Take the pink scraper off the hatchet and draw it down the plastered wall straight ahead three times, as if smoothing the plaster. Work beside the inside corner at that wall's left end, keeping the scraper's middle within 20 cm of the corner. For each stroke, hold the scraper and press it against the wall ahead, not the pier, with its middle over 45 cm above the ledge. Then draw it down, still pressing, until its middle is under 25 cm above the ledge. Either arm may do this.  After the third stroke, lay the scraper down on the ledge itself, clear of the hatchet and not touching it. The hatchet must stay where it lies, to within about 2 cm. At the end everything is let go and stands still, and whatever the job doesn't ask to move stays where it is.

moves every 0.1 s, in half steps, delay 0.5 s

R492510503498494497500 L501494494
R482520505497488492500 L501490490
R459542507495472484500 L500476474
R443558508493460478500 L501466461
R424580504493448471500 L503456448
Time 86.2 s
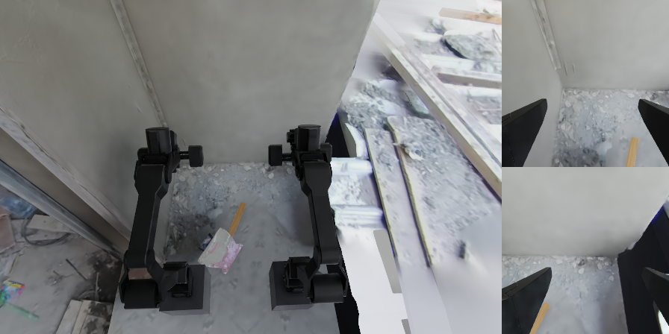C556 R536669381498563578600498504086 L441670378496564577600500506087

R413592498494440468500 L502454440
R407600488495434465495 L502454432
R411598479496432467495 L502458430
R414598465498432468500 L503460427
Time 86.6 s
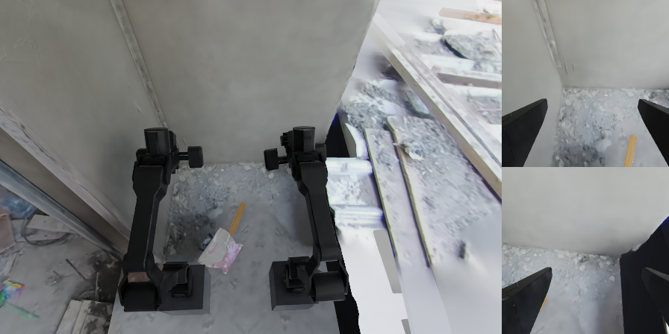C556 R528679382489567574596487526086 L441665372496564577600500506087

R416596458499432469500 L502464425
R422594448503432472500 L502470432
R426594440504432473500 L501476438
R433592429505430475495 L501484457
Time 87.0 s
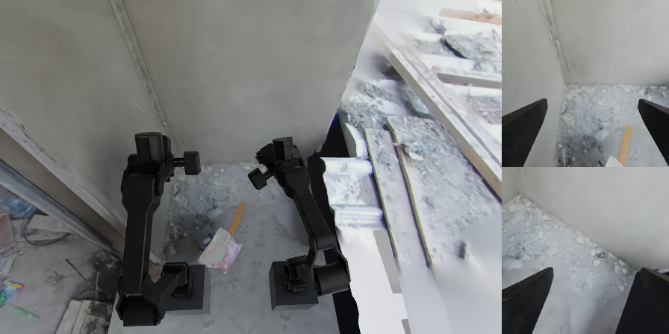C556 R509699378473574562569470566080 L441656359496564577600500506087

R440592424505430475495 L501490471
R449588416507430477500 L500496488
R456584409509430480500 L500498496
R466580403508428483500
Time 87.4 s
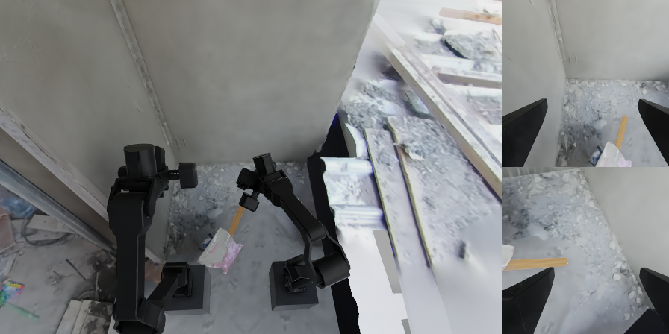C556 R496715368463579549531461587081 L442650347496563577600500506087

R474576400509426485500
R485572395510428486495
R492570394511428488495
R499556406509436492500
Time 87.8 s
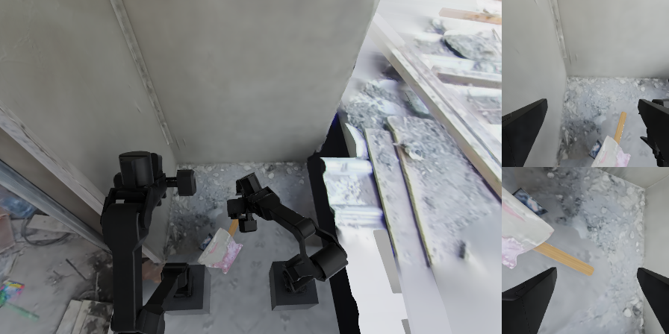C556 R486733351455584531480457588077 L442649343496563577600500506087

R506546420507446493500
R508530445505464497500
R508518464503476498500
R505508485502490499500
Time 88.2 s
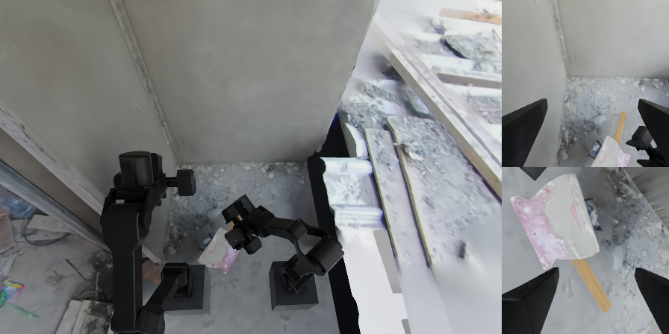C556 R483749328452587510432456559071 L442649343496563577600500506087

R500502496
hold
hold
hold
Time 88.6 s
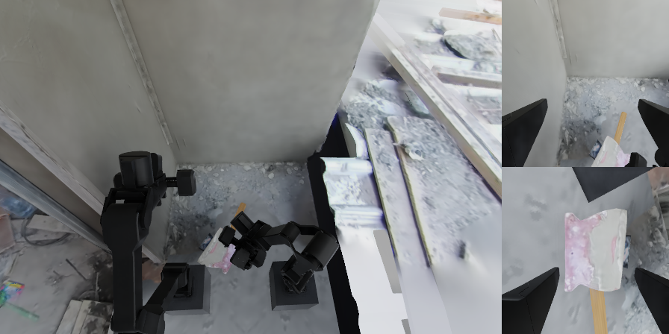C556 R484754318453588501420457541072 L442649343496563577600500506087

hold
R494520506502500503495
R489538509503500505495
R488564508505500508494
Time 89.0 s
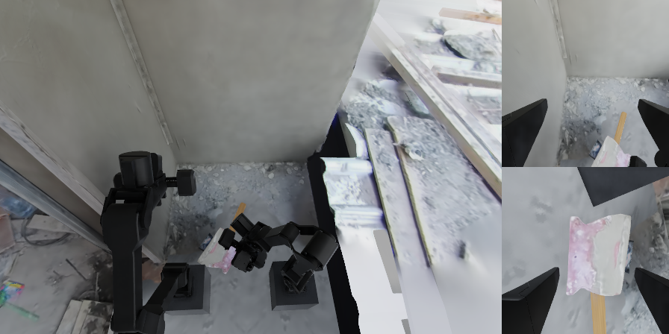C556 R484755317453588500418457539072 L442649343496563577600500506087

R490582506505500511500
R490578504506498513500
R490562506507500515500
R489548505506500510500
R485538507504500510500
R480528510503500508500
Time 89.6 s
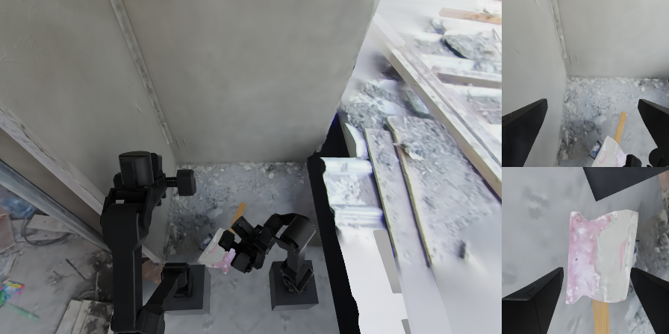C556 R482768319448585503422450537060 L442649343496563577600500506087

R479522508503500505500
R479514504502500503500
R475506502
R474494504502500503500
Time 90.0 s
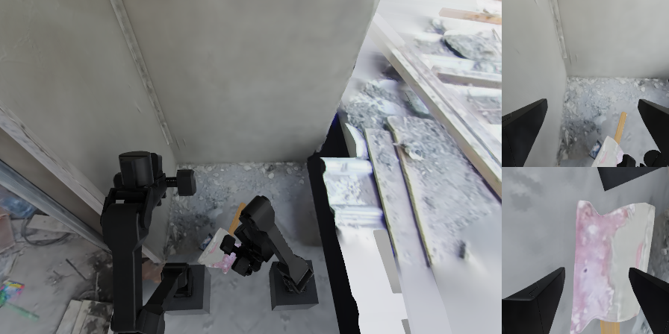C556 R480777320443582506425445535061 L442649343496563577600500506087

R478486502503500505500
R478452507509500518500
R476424511513500527500
R480420510515498531488
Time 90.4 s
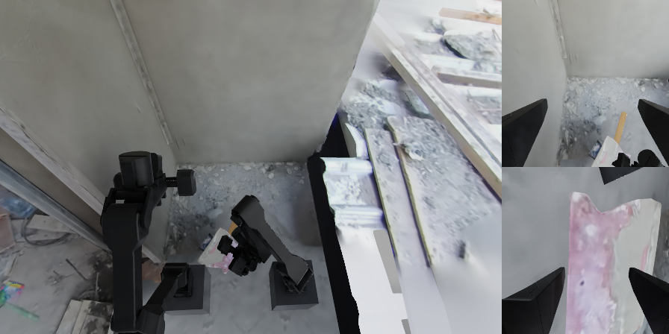C556 R474780322440579507427441534061 L442649343496563577600500506087

R484430508513498527488
R492460505508500516473
R498486501503500505479
R501494502500500500468
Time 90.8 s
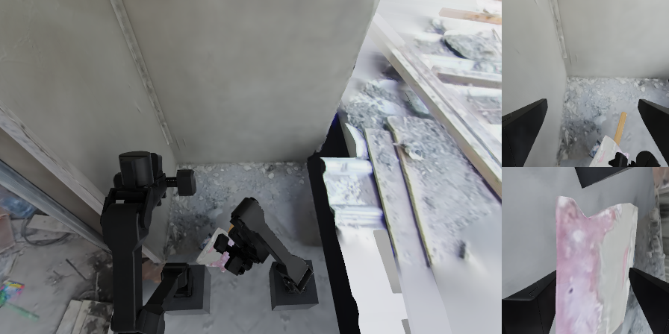C556 R470770323430570512435430530056 L442649343496563577600500506087

R498490501500500500489
R492470505501500502487
R485450507
R487452506
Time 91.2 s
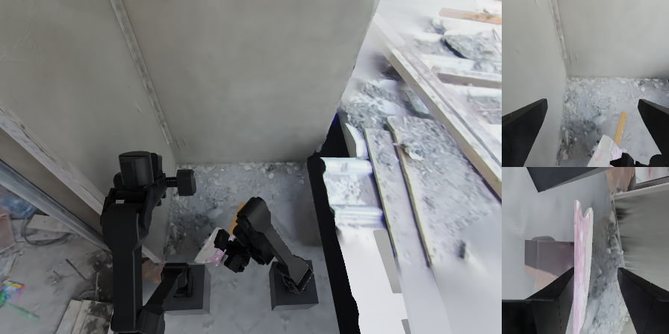C556 R468763324423562515442423527017 L442649343496563577600500506087

R490462506501500502500
R493480504
R497492502
hold
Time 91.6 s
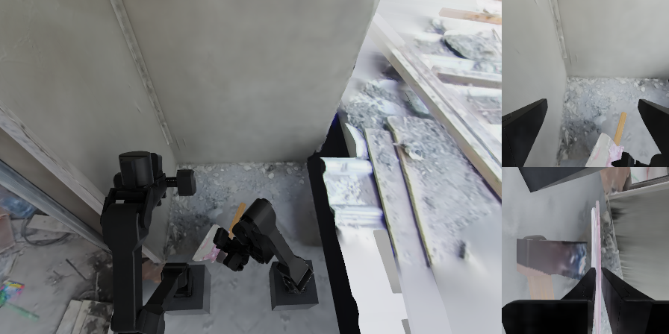C556 R467757325423562515443423527003 L442649343496563577600500506087

hold
hold
hold
R496492512501502502497
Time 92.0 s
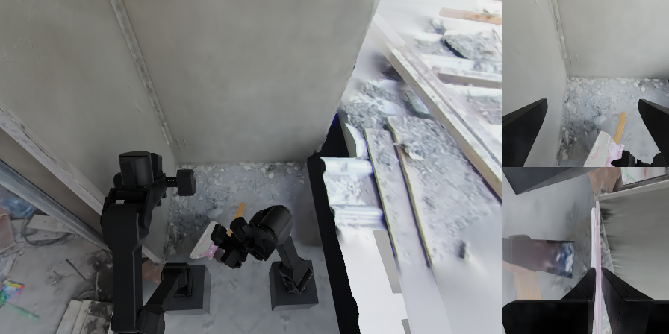C556 R466753326423562516443422526003 L442649343496563577600500506087

R492486521504504502497
R483466551510510508497
R478450573514514510497
R479426597518520513497
R481410612521522515497
R492396614523524514497
R500386612523526514497
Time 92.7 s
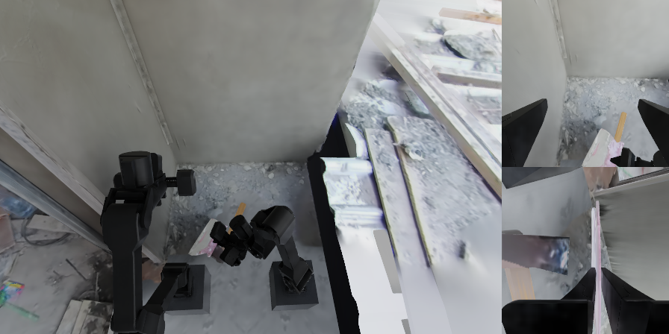C556 R463749333422558522447419526003 L442649343496563577600500506087

R508378606523526514497
R511376602524526511497
R498370594522524512497
R484366583522524512497
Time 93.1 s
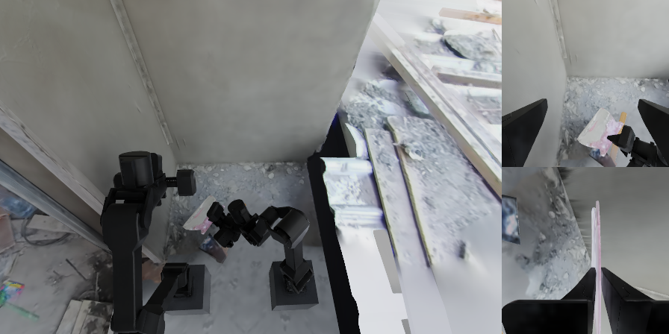C556 R460731354422547541459412521003 L442649343496563577600500506087

R469364574520524513497
R457360566519524514497
R452356555518524517497
R455354545516524518497
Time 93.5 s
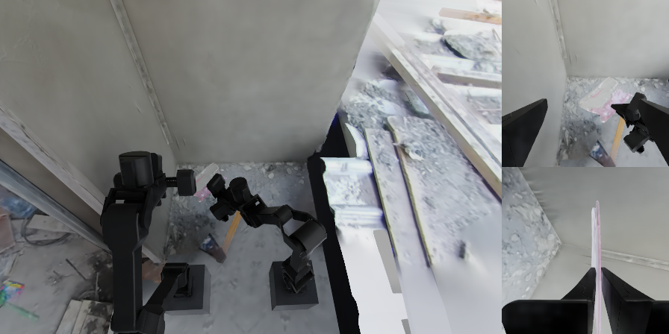C556 R461710372427534559468406514003 L442649343496563577600500506087

R462354529516524521497
R466352522514524522497
R476372511510520520497
R486388504507516519497
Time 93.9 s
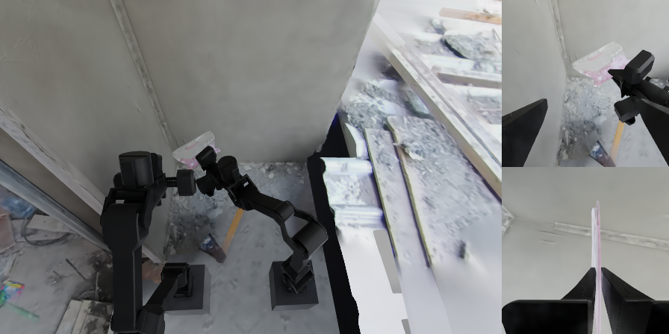C556 R451679388436516575480402504003 L442649343496563577600500506087

R493424500506512513497
R494452499504508510497
R497480499
R500492500
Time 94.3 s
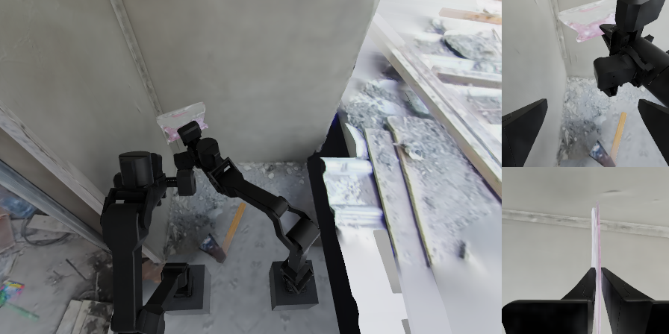C556 R445654392447502584492400498003 L442649343496563577600500506087

hold
hold
hold
hold
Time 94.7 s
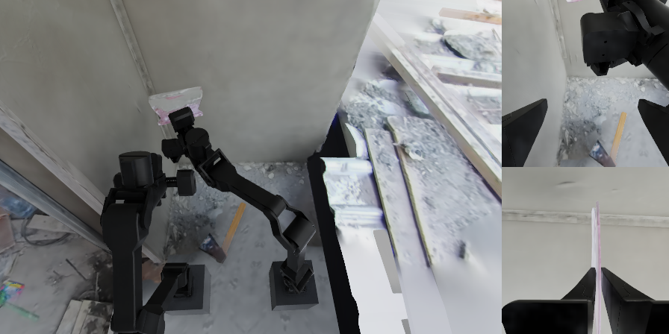C556 R443643392452496588499400495003 L442649343496563577600500506087

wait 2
R495500515509502499497
R491502530516506499497
R483504563532512501497
R477504583543516504497
R484520586542516502497
R488534574533514500497
R495550555519508500497
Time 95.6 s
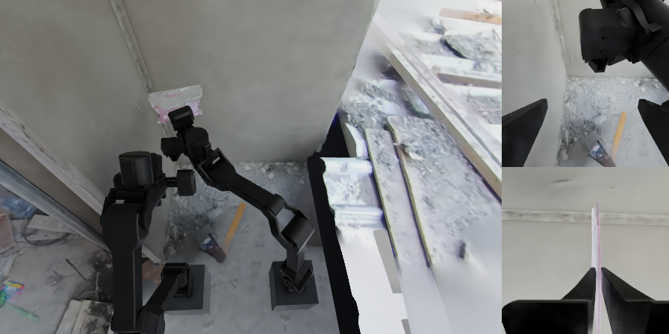C556 R442644395453492588499400490003 L442649343496563577600500506087

R497558540507504500497
R497570533
R499576532
R498592527
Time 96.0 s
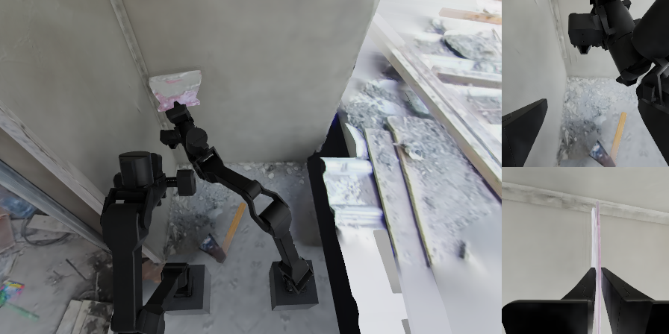C556 R439649413463467587497407463003 L442649343496563577600500506087

R501608528496500500497
R501622521490500499496
R503626512485500498495
R504636507482502497494
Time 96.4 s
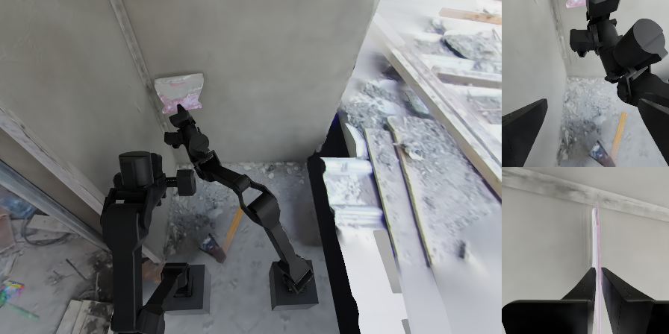C556 R438659418463464586498408460003 L442649343496563577600500506087

R505638504482502497493
R505642504482502497493
R505636504483500499492
R505638504482502497492
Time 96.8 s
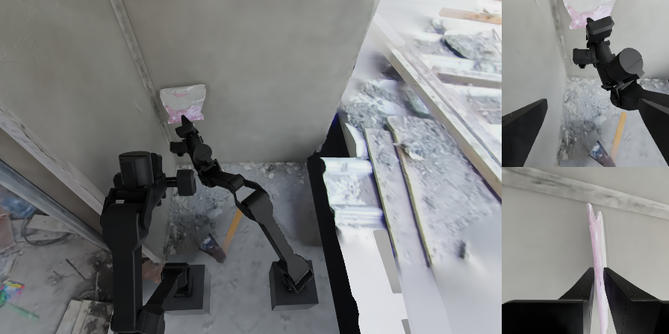C556 R438679421462466586499407463007 L442649343496563577600500506087

R505636504482502497492
R508636505482502497492
R507632503483502499491
R507614493486502500491
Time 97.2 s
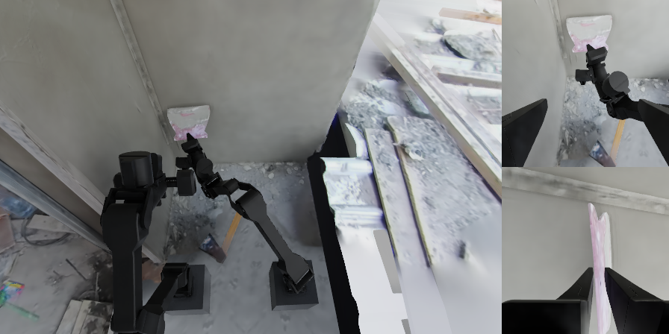C556 R438708420462477590498403474008 L442649343496563577600500506087

R507598486486502500491
R507548470490502499491
R504500457494500499492
R506438461503500498500
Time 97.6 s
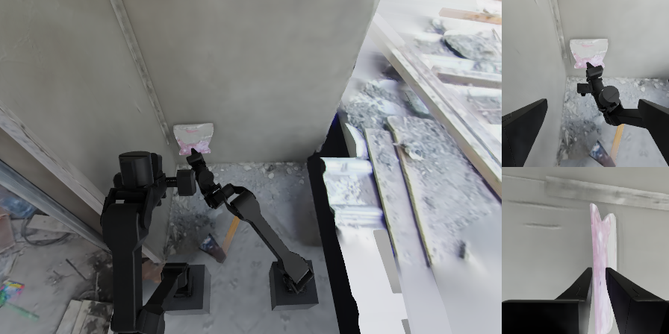C556 R438730420462486592497401484010 L442649343496563577600500506087

R499392469510500501500
R501360483514500500500
R502350492516500499500
R502346496516502499497
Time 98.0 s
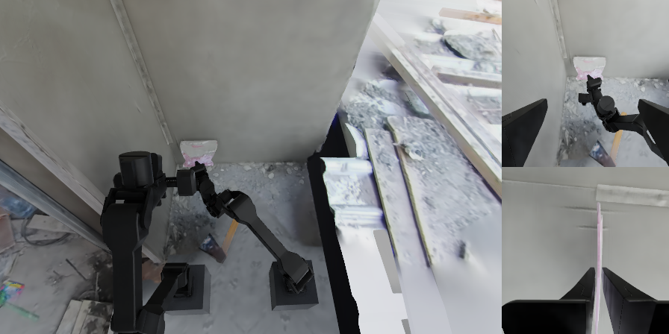C556 R440742414463494593496400492003 L442649343496563577600500506087

R500346496517500501497
R501344494517500501497
R498346494516500499497
R500346496516500499497
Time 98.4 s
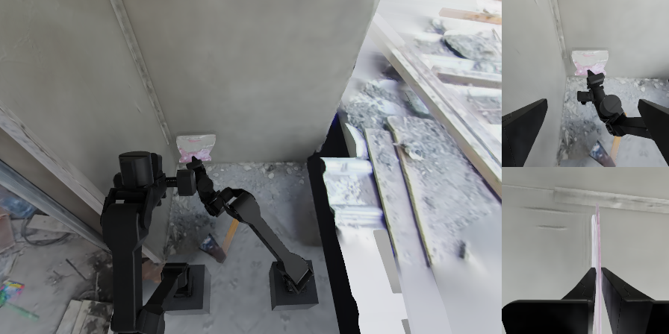C556 R440713411463485592496402482003 L442649343496563577600500506087

R500344496516500499497
R502356503514500500497
R500372512512500500497
R502430525507500500497
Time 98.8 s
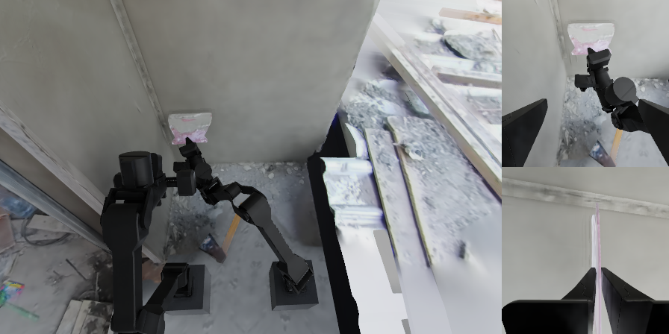C556 R439686411463475590497404472003 L442649343496563577600500506087

R500480533
R500540538
R498574534
R501594531
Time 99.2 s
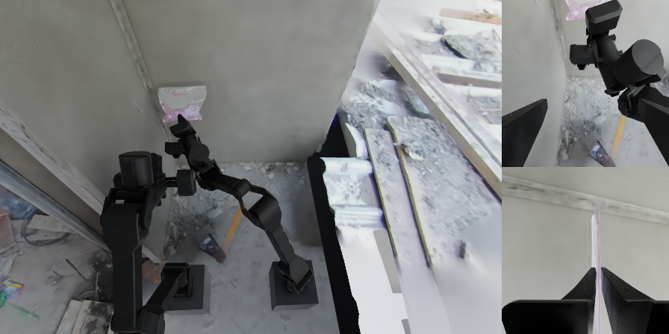C556 R438657412463467587497407463003 L442649343496563577600500506087

R499602524497500499497
R501618521490502499497
R504626514486502500500
R503632508483502499495
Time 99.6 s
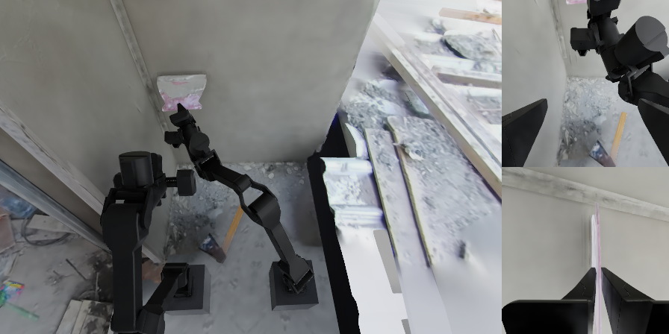C556 R438661419463464586498408460003 L442649343496563577600500506087

R504638507482502497494
R505638504482502497493
R507638503482500497493
R504638502483500499493
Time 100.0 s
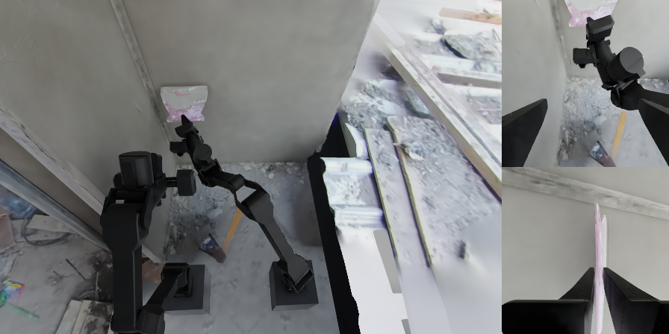C556 R438682421462468587498406465007 L442649343496563577600500506087

R504634502483502499492
R508634505483502499492
R507630503483502499492
R509616504485502498491
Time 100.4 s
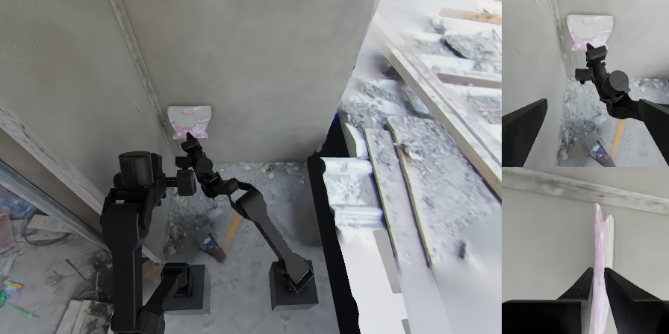C556 R438707420462477590498403475008 L442649343496563577600500506087

R508600502486502497491
R509568504491502496491
R508542505494502499491
R508522505
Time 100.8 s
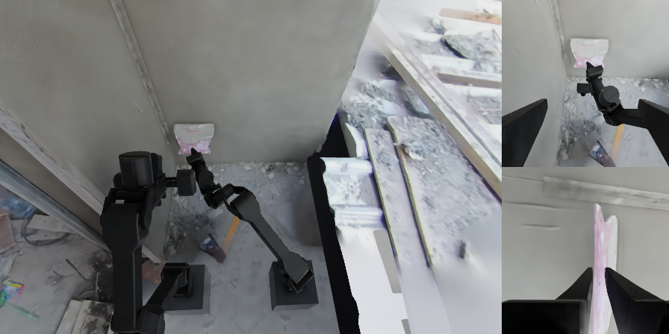C556 R438732420462487592498401485009 L442649343496563577600500506087

R507514503
R508512502
R508508505
R507510503
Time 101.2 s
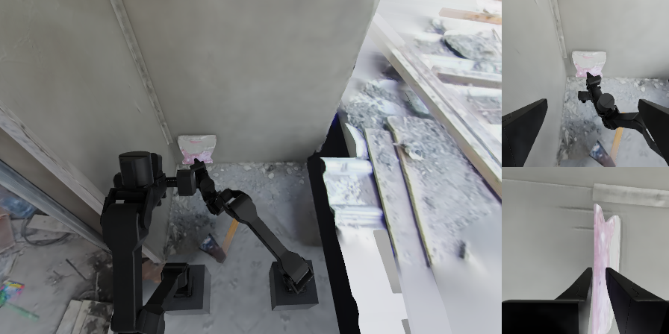C556 R438742420462491592497401489009 L442649343496563577600500506087

R507510503
R507508503
R508512502
R509512504
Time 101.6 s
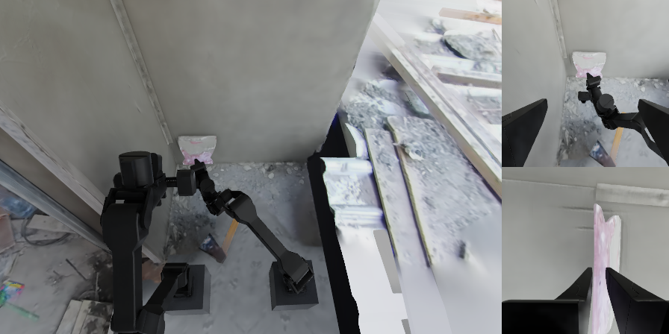C556 R438743420462491592497401489009 L442649343496563577600500506087

R507508503
R507508503
R507508503
R504506502
R504508502
R507506503
R506506501
R507508503
R507508503
R504504502
R504506502
R507504503
R506504491
R506504480496502498491
R506480465
R501452454501500502492
R500408462508500502500
R497374476513500501500
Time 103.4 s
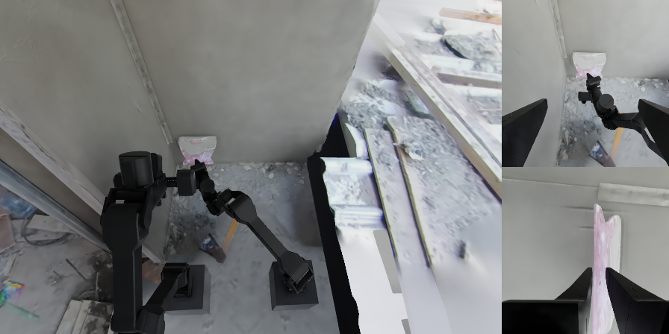C556 R439744418463493593496400491009 L442649343496563577600500506087

R496352486516498499500
R497346492517498501497
R498346494517500501497
R498344494517500501497
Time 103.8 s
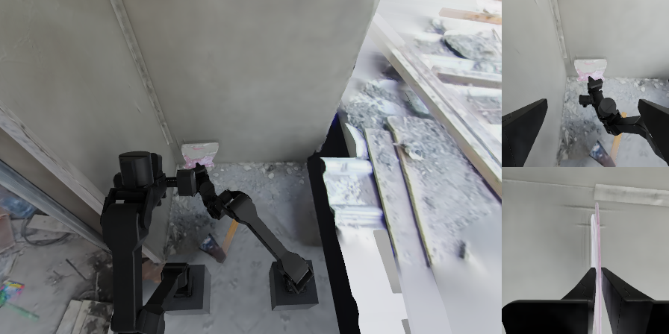C556 R440733412464492593496401490003 L442649343496563577600500506087

R500344493516500499497
R497342492517498501497
R498342494517500501497
R498342494517500501497
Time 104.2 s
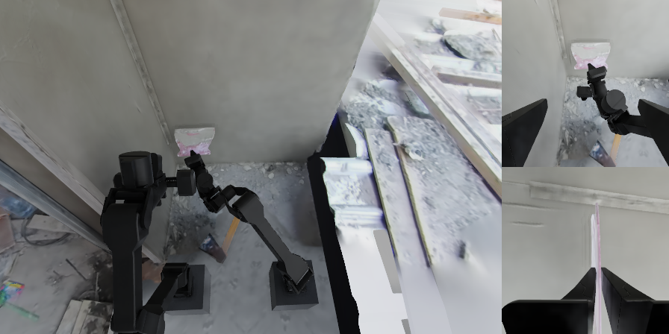C556 R440703411464481591497402479003 L442649343496563577600500506087

R498362504514500500497
R499378513513498501497
R499440524507500500497
R497492533
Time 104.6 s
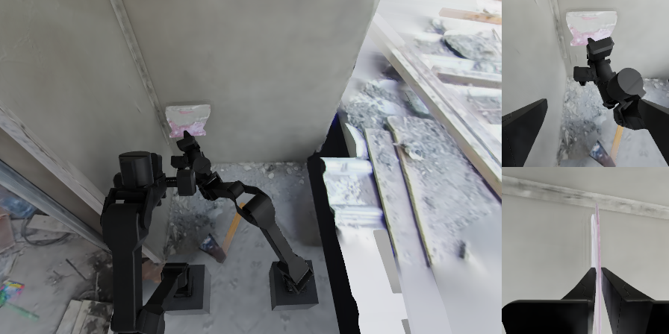C556 R439676411463473589497405469003 L442649343496563577600500506087

R498546534
R497576533
R500592526
R498602523497500499497
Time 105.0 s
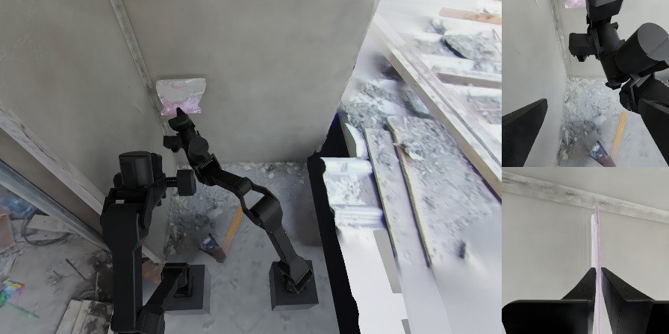C556 R439654415464465586497408462003 L442649343496563577600500506087

R499620517489500498500
R501624509486500500495
R500630504483500499494
R502632503483500499493
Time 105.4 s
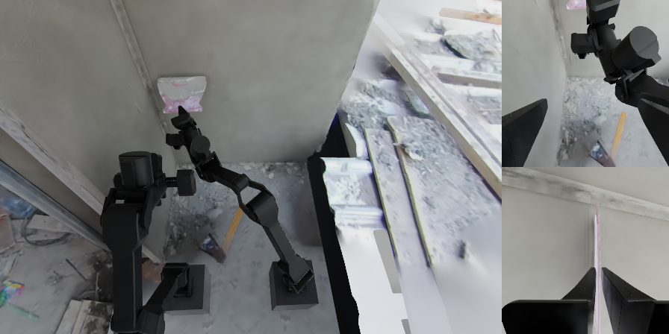C556 R438667420463464586498408460005 L442649343496563577600500506087

R503632501485500498493
R503632501485500498492
R504630502483502499492
R503630501483500499492
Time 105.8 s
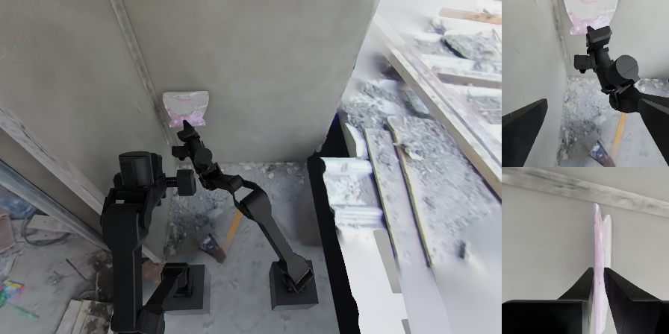C556 R438687421463470588498406467007 L442649343496563577600500506087

R503630501483500499492
R506628501485502498491
R504608495486502500491
R504596488486500500490
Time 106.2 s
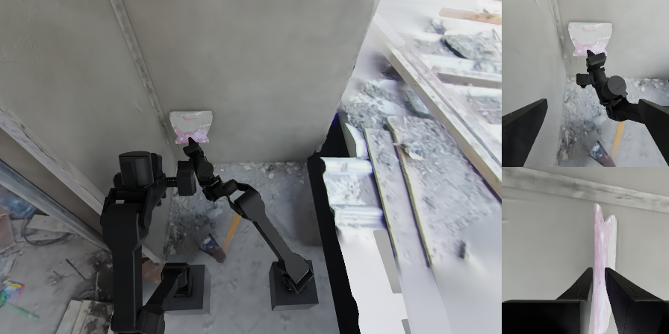C556 R438712420462479590497403477009 L442649343496563577600500506087

R505558471488500500491
R504532457490502499491
R502512458493502497493
R499496465
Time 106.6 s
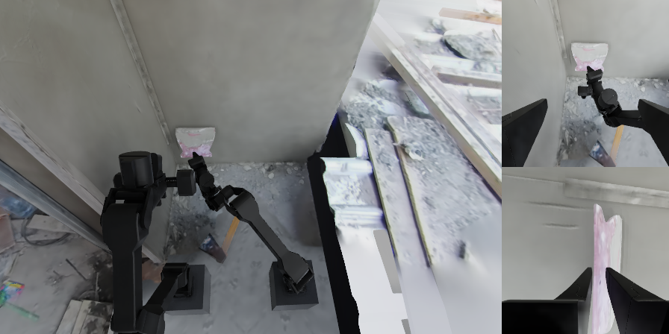C556 R439736419463489592497401487010 L442649343496563577600500506087

R500492481
R498492494
R497496499
R500496500
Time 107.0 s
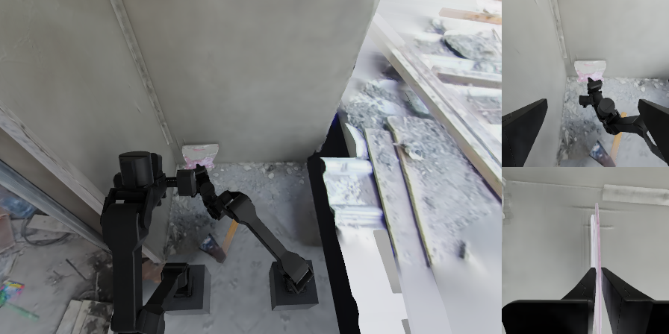C556 R441745412464497593495400495003 L442649343496563577600500506087

R497496499
hold
hold
hold
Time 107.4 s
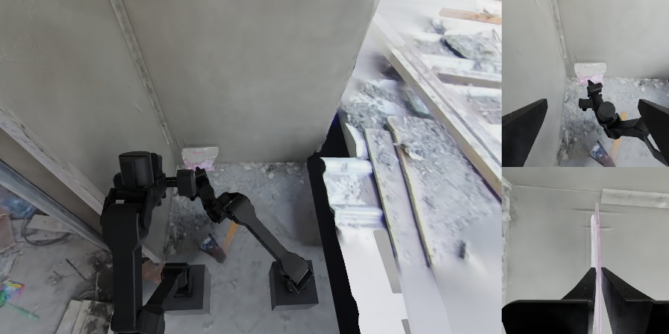C556 R441744411464497593495400495003 L442649343496563577600500506087

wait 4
R502502499491500501497
R506506498482500502497
R512514497465500501497
R518520495453502501497
R525526491442506502497
R530528488436510503497
R531530485435516501497
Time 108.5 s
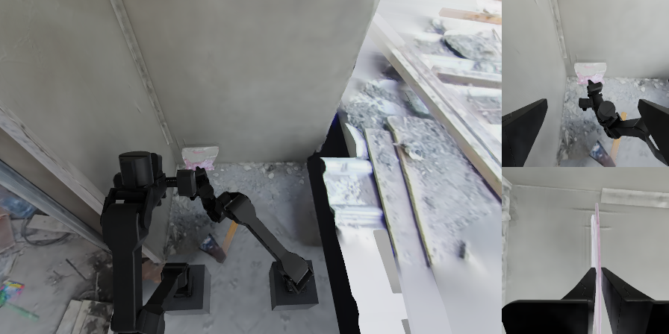C556 R441744411464501593495400500003 L442649343496563577600500506087

R531528485438520499497
R525530487452518500497
R520534487462514500497
R512544492478508500497
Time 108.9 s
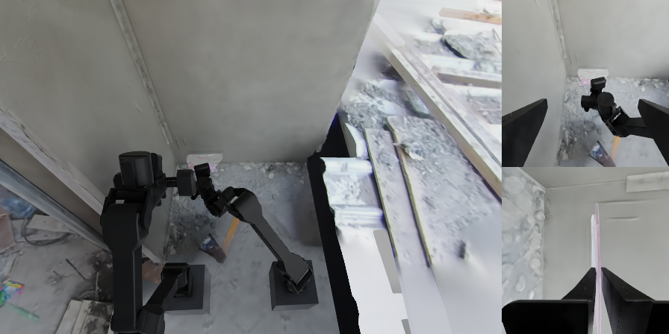C556 R446748409469535588497407537003 L442649343496563577600500506087

R505550497488504500497
R502550499
R502548499
R500532500
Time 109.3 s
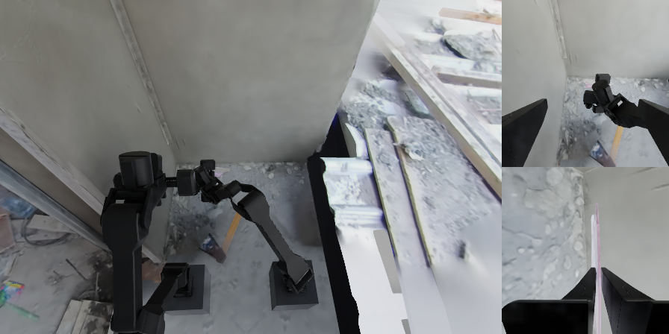C556 R451755406480565573504426568003 L442649343496563577600500506087

R502522499
R500510500
R500508500
R502508499
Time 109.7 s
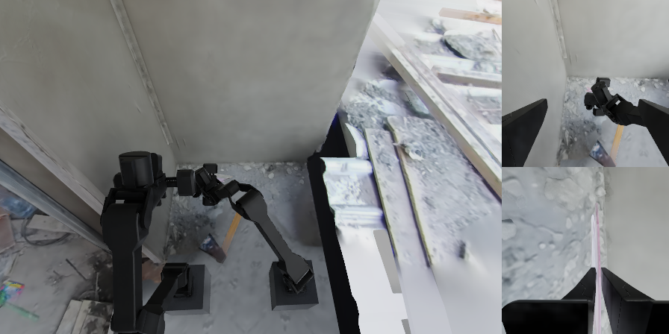C556 R452764405480568571505429570003 L442649343496563577600500506087

R503504498
R503506498
R503508498
R501504497
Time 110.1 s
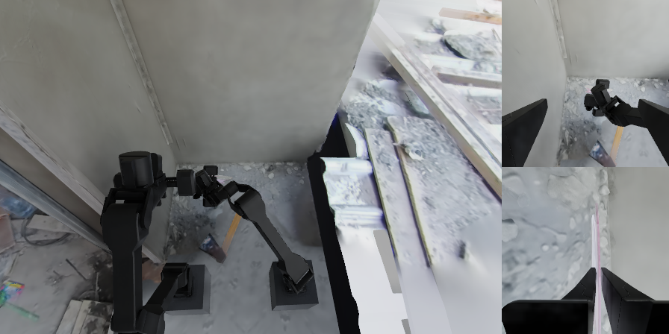C556 R452765405480567571505428569003 L442649343496563577600500506087

R503504498
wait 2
R502504499502502499514
R502506499
R500512496499500498507
R497514495497500499491
R497524488494502502513
R495536482490502504511
R498540478488500503516
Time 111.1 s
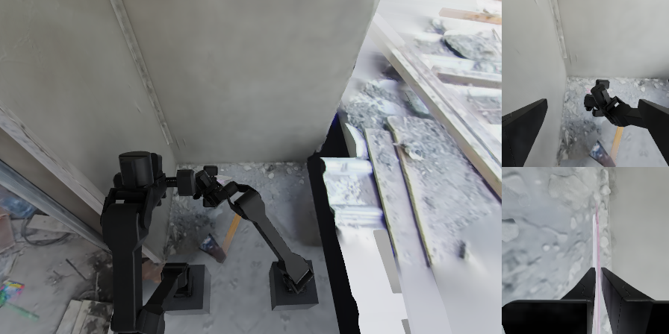C556 R452768404481568571505428570020 L442649343496563577600500506087

R500536478488500503509
R502526477492500503510
R502516477495500503500
R497502473494500502500
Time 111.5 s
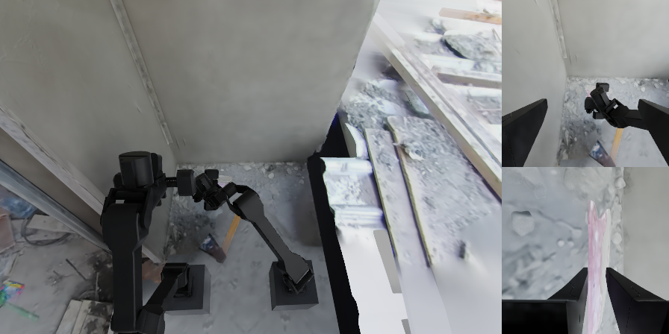C556 R453773402482571568505432573024 L442649343496563577600500506087

R493488474494500502500
R490458480495500503510
R494438490495500503510
R495410503497500502514
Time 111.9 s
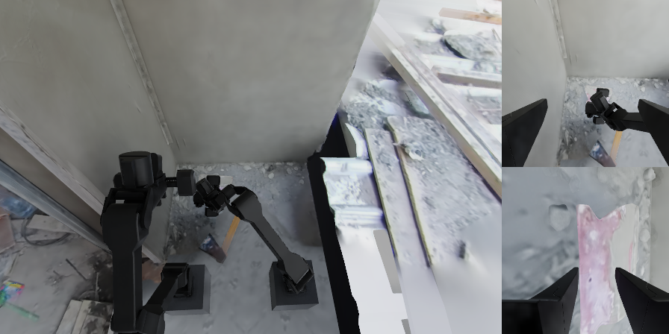C556 R454780396481576562506438578038 L442649343496563577600500506087

R496392512499500503508
R498384520501500502514
R498384523501500502508
R499412517501500502509
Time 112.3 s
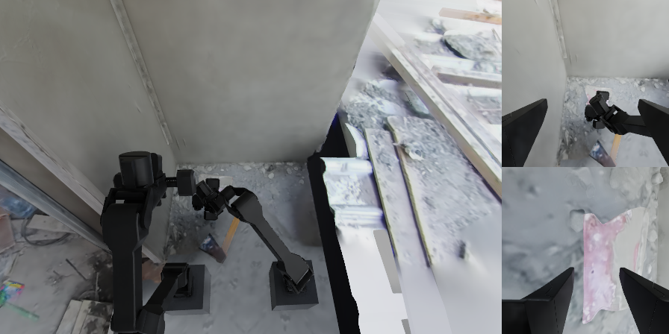C556 R453774392481579558506442581049 L442649343496563577600500506087

R499438513
R497470507
R495484503
R497492502
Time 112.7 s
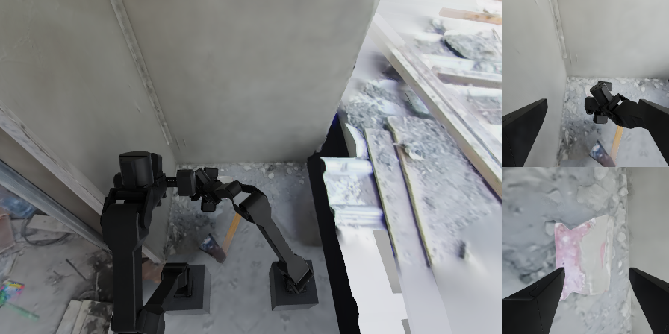C556 R453754395481580557507443582068 L442649343496563577600500506087

R497492502
R497492502
R497492502
R498494504
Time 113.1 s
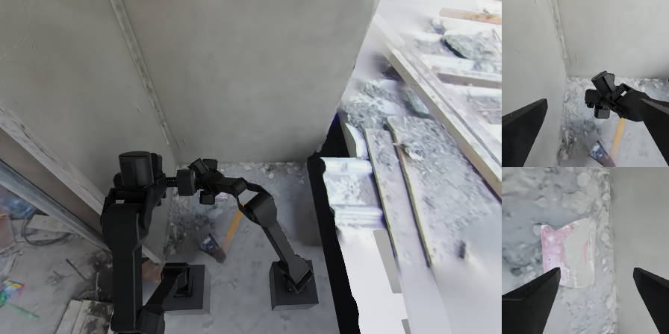C556 R453747396480580557507443582069 L442649343496563577600500506087

hold
hold
hold
hold
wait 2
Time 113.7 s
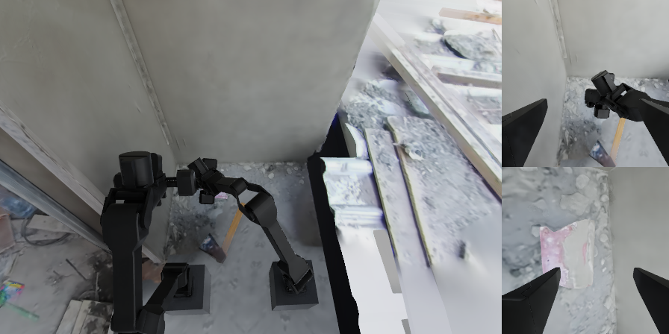C556 R453746396480579557507443582069 L442649343496563577600500506087

hold
hold
hold
hold
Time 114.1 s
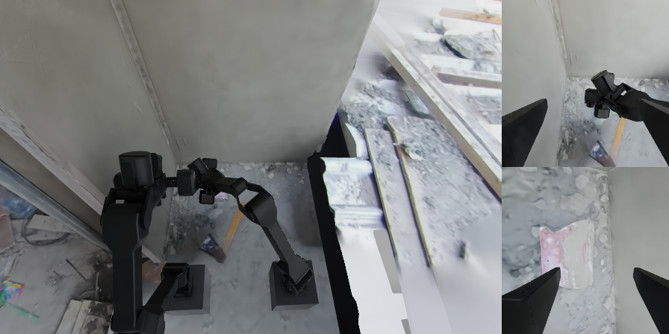C556 R453746396480579557507443582069 L442649343496563577600500506087

hold
R502504499
hold
hold
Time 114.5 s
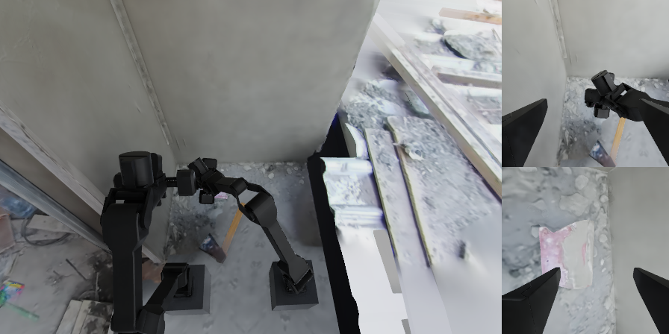C556 R453746396480579557507443582069 L442649343496563577600500506087

hold
hold
hold
hold
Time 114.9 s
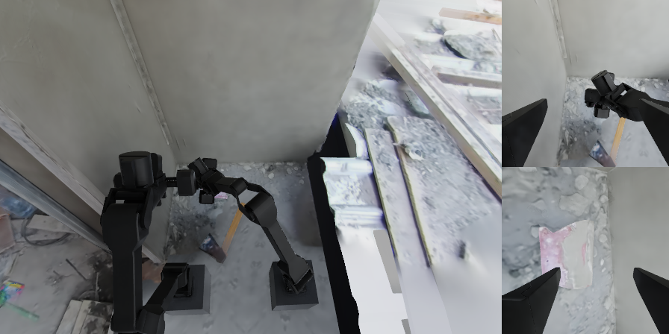C556 R453746396480579558507443582069 L442649343496563577600500506087

done
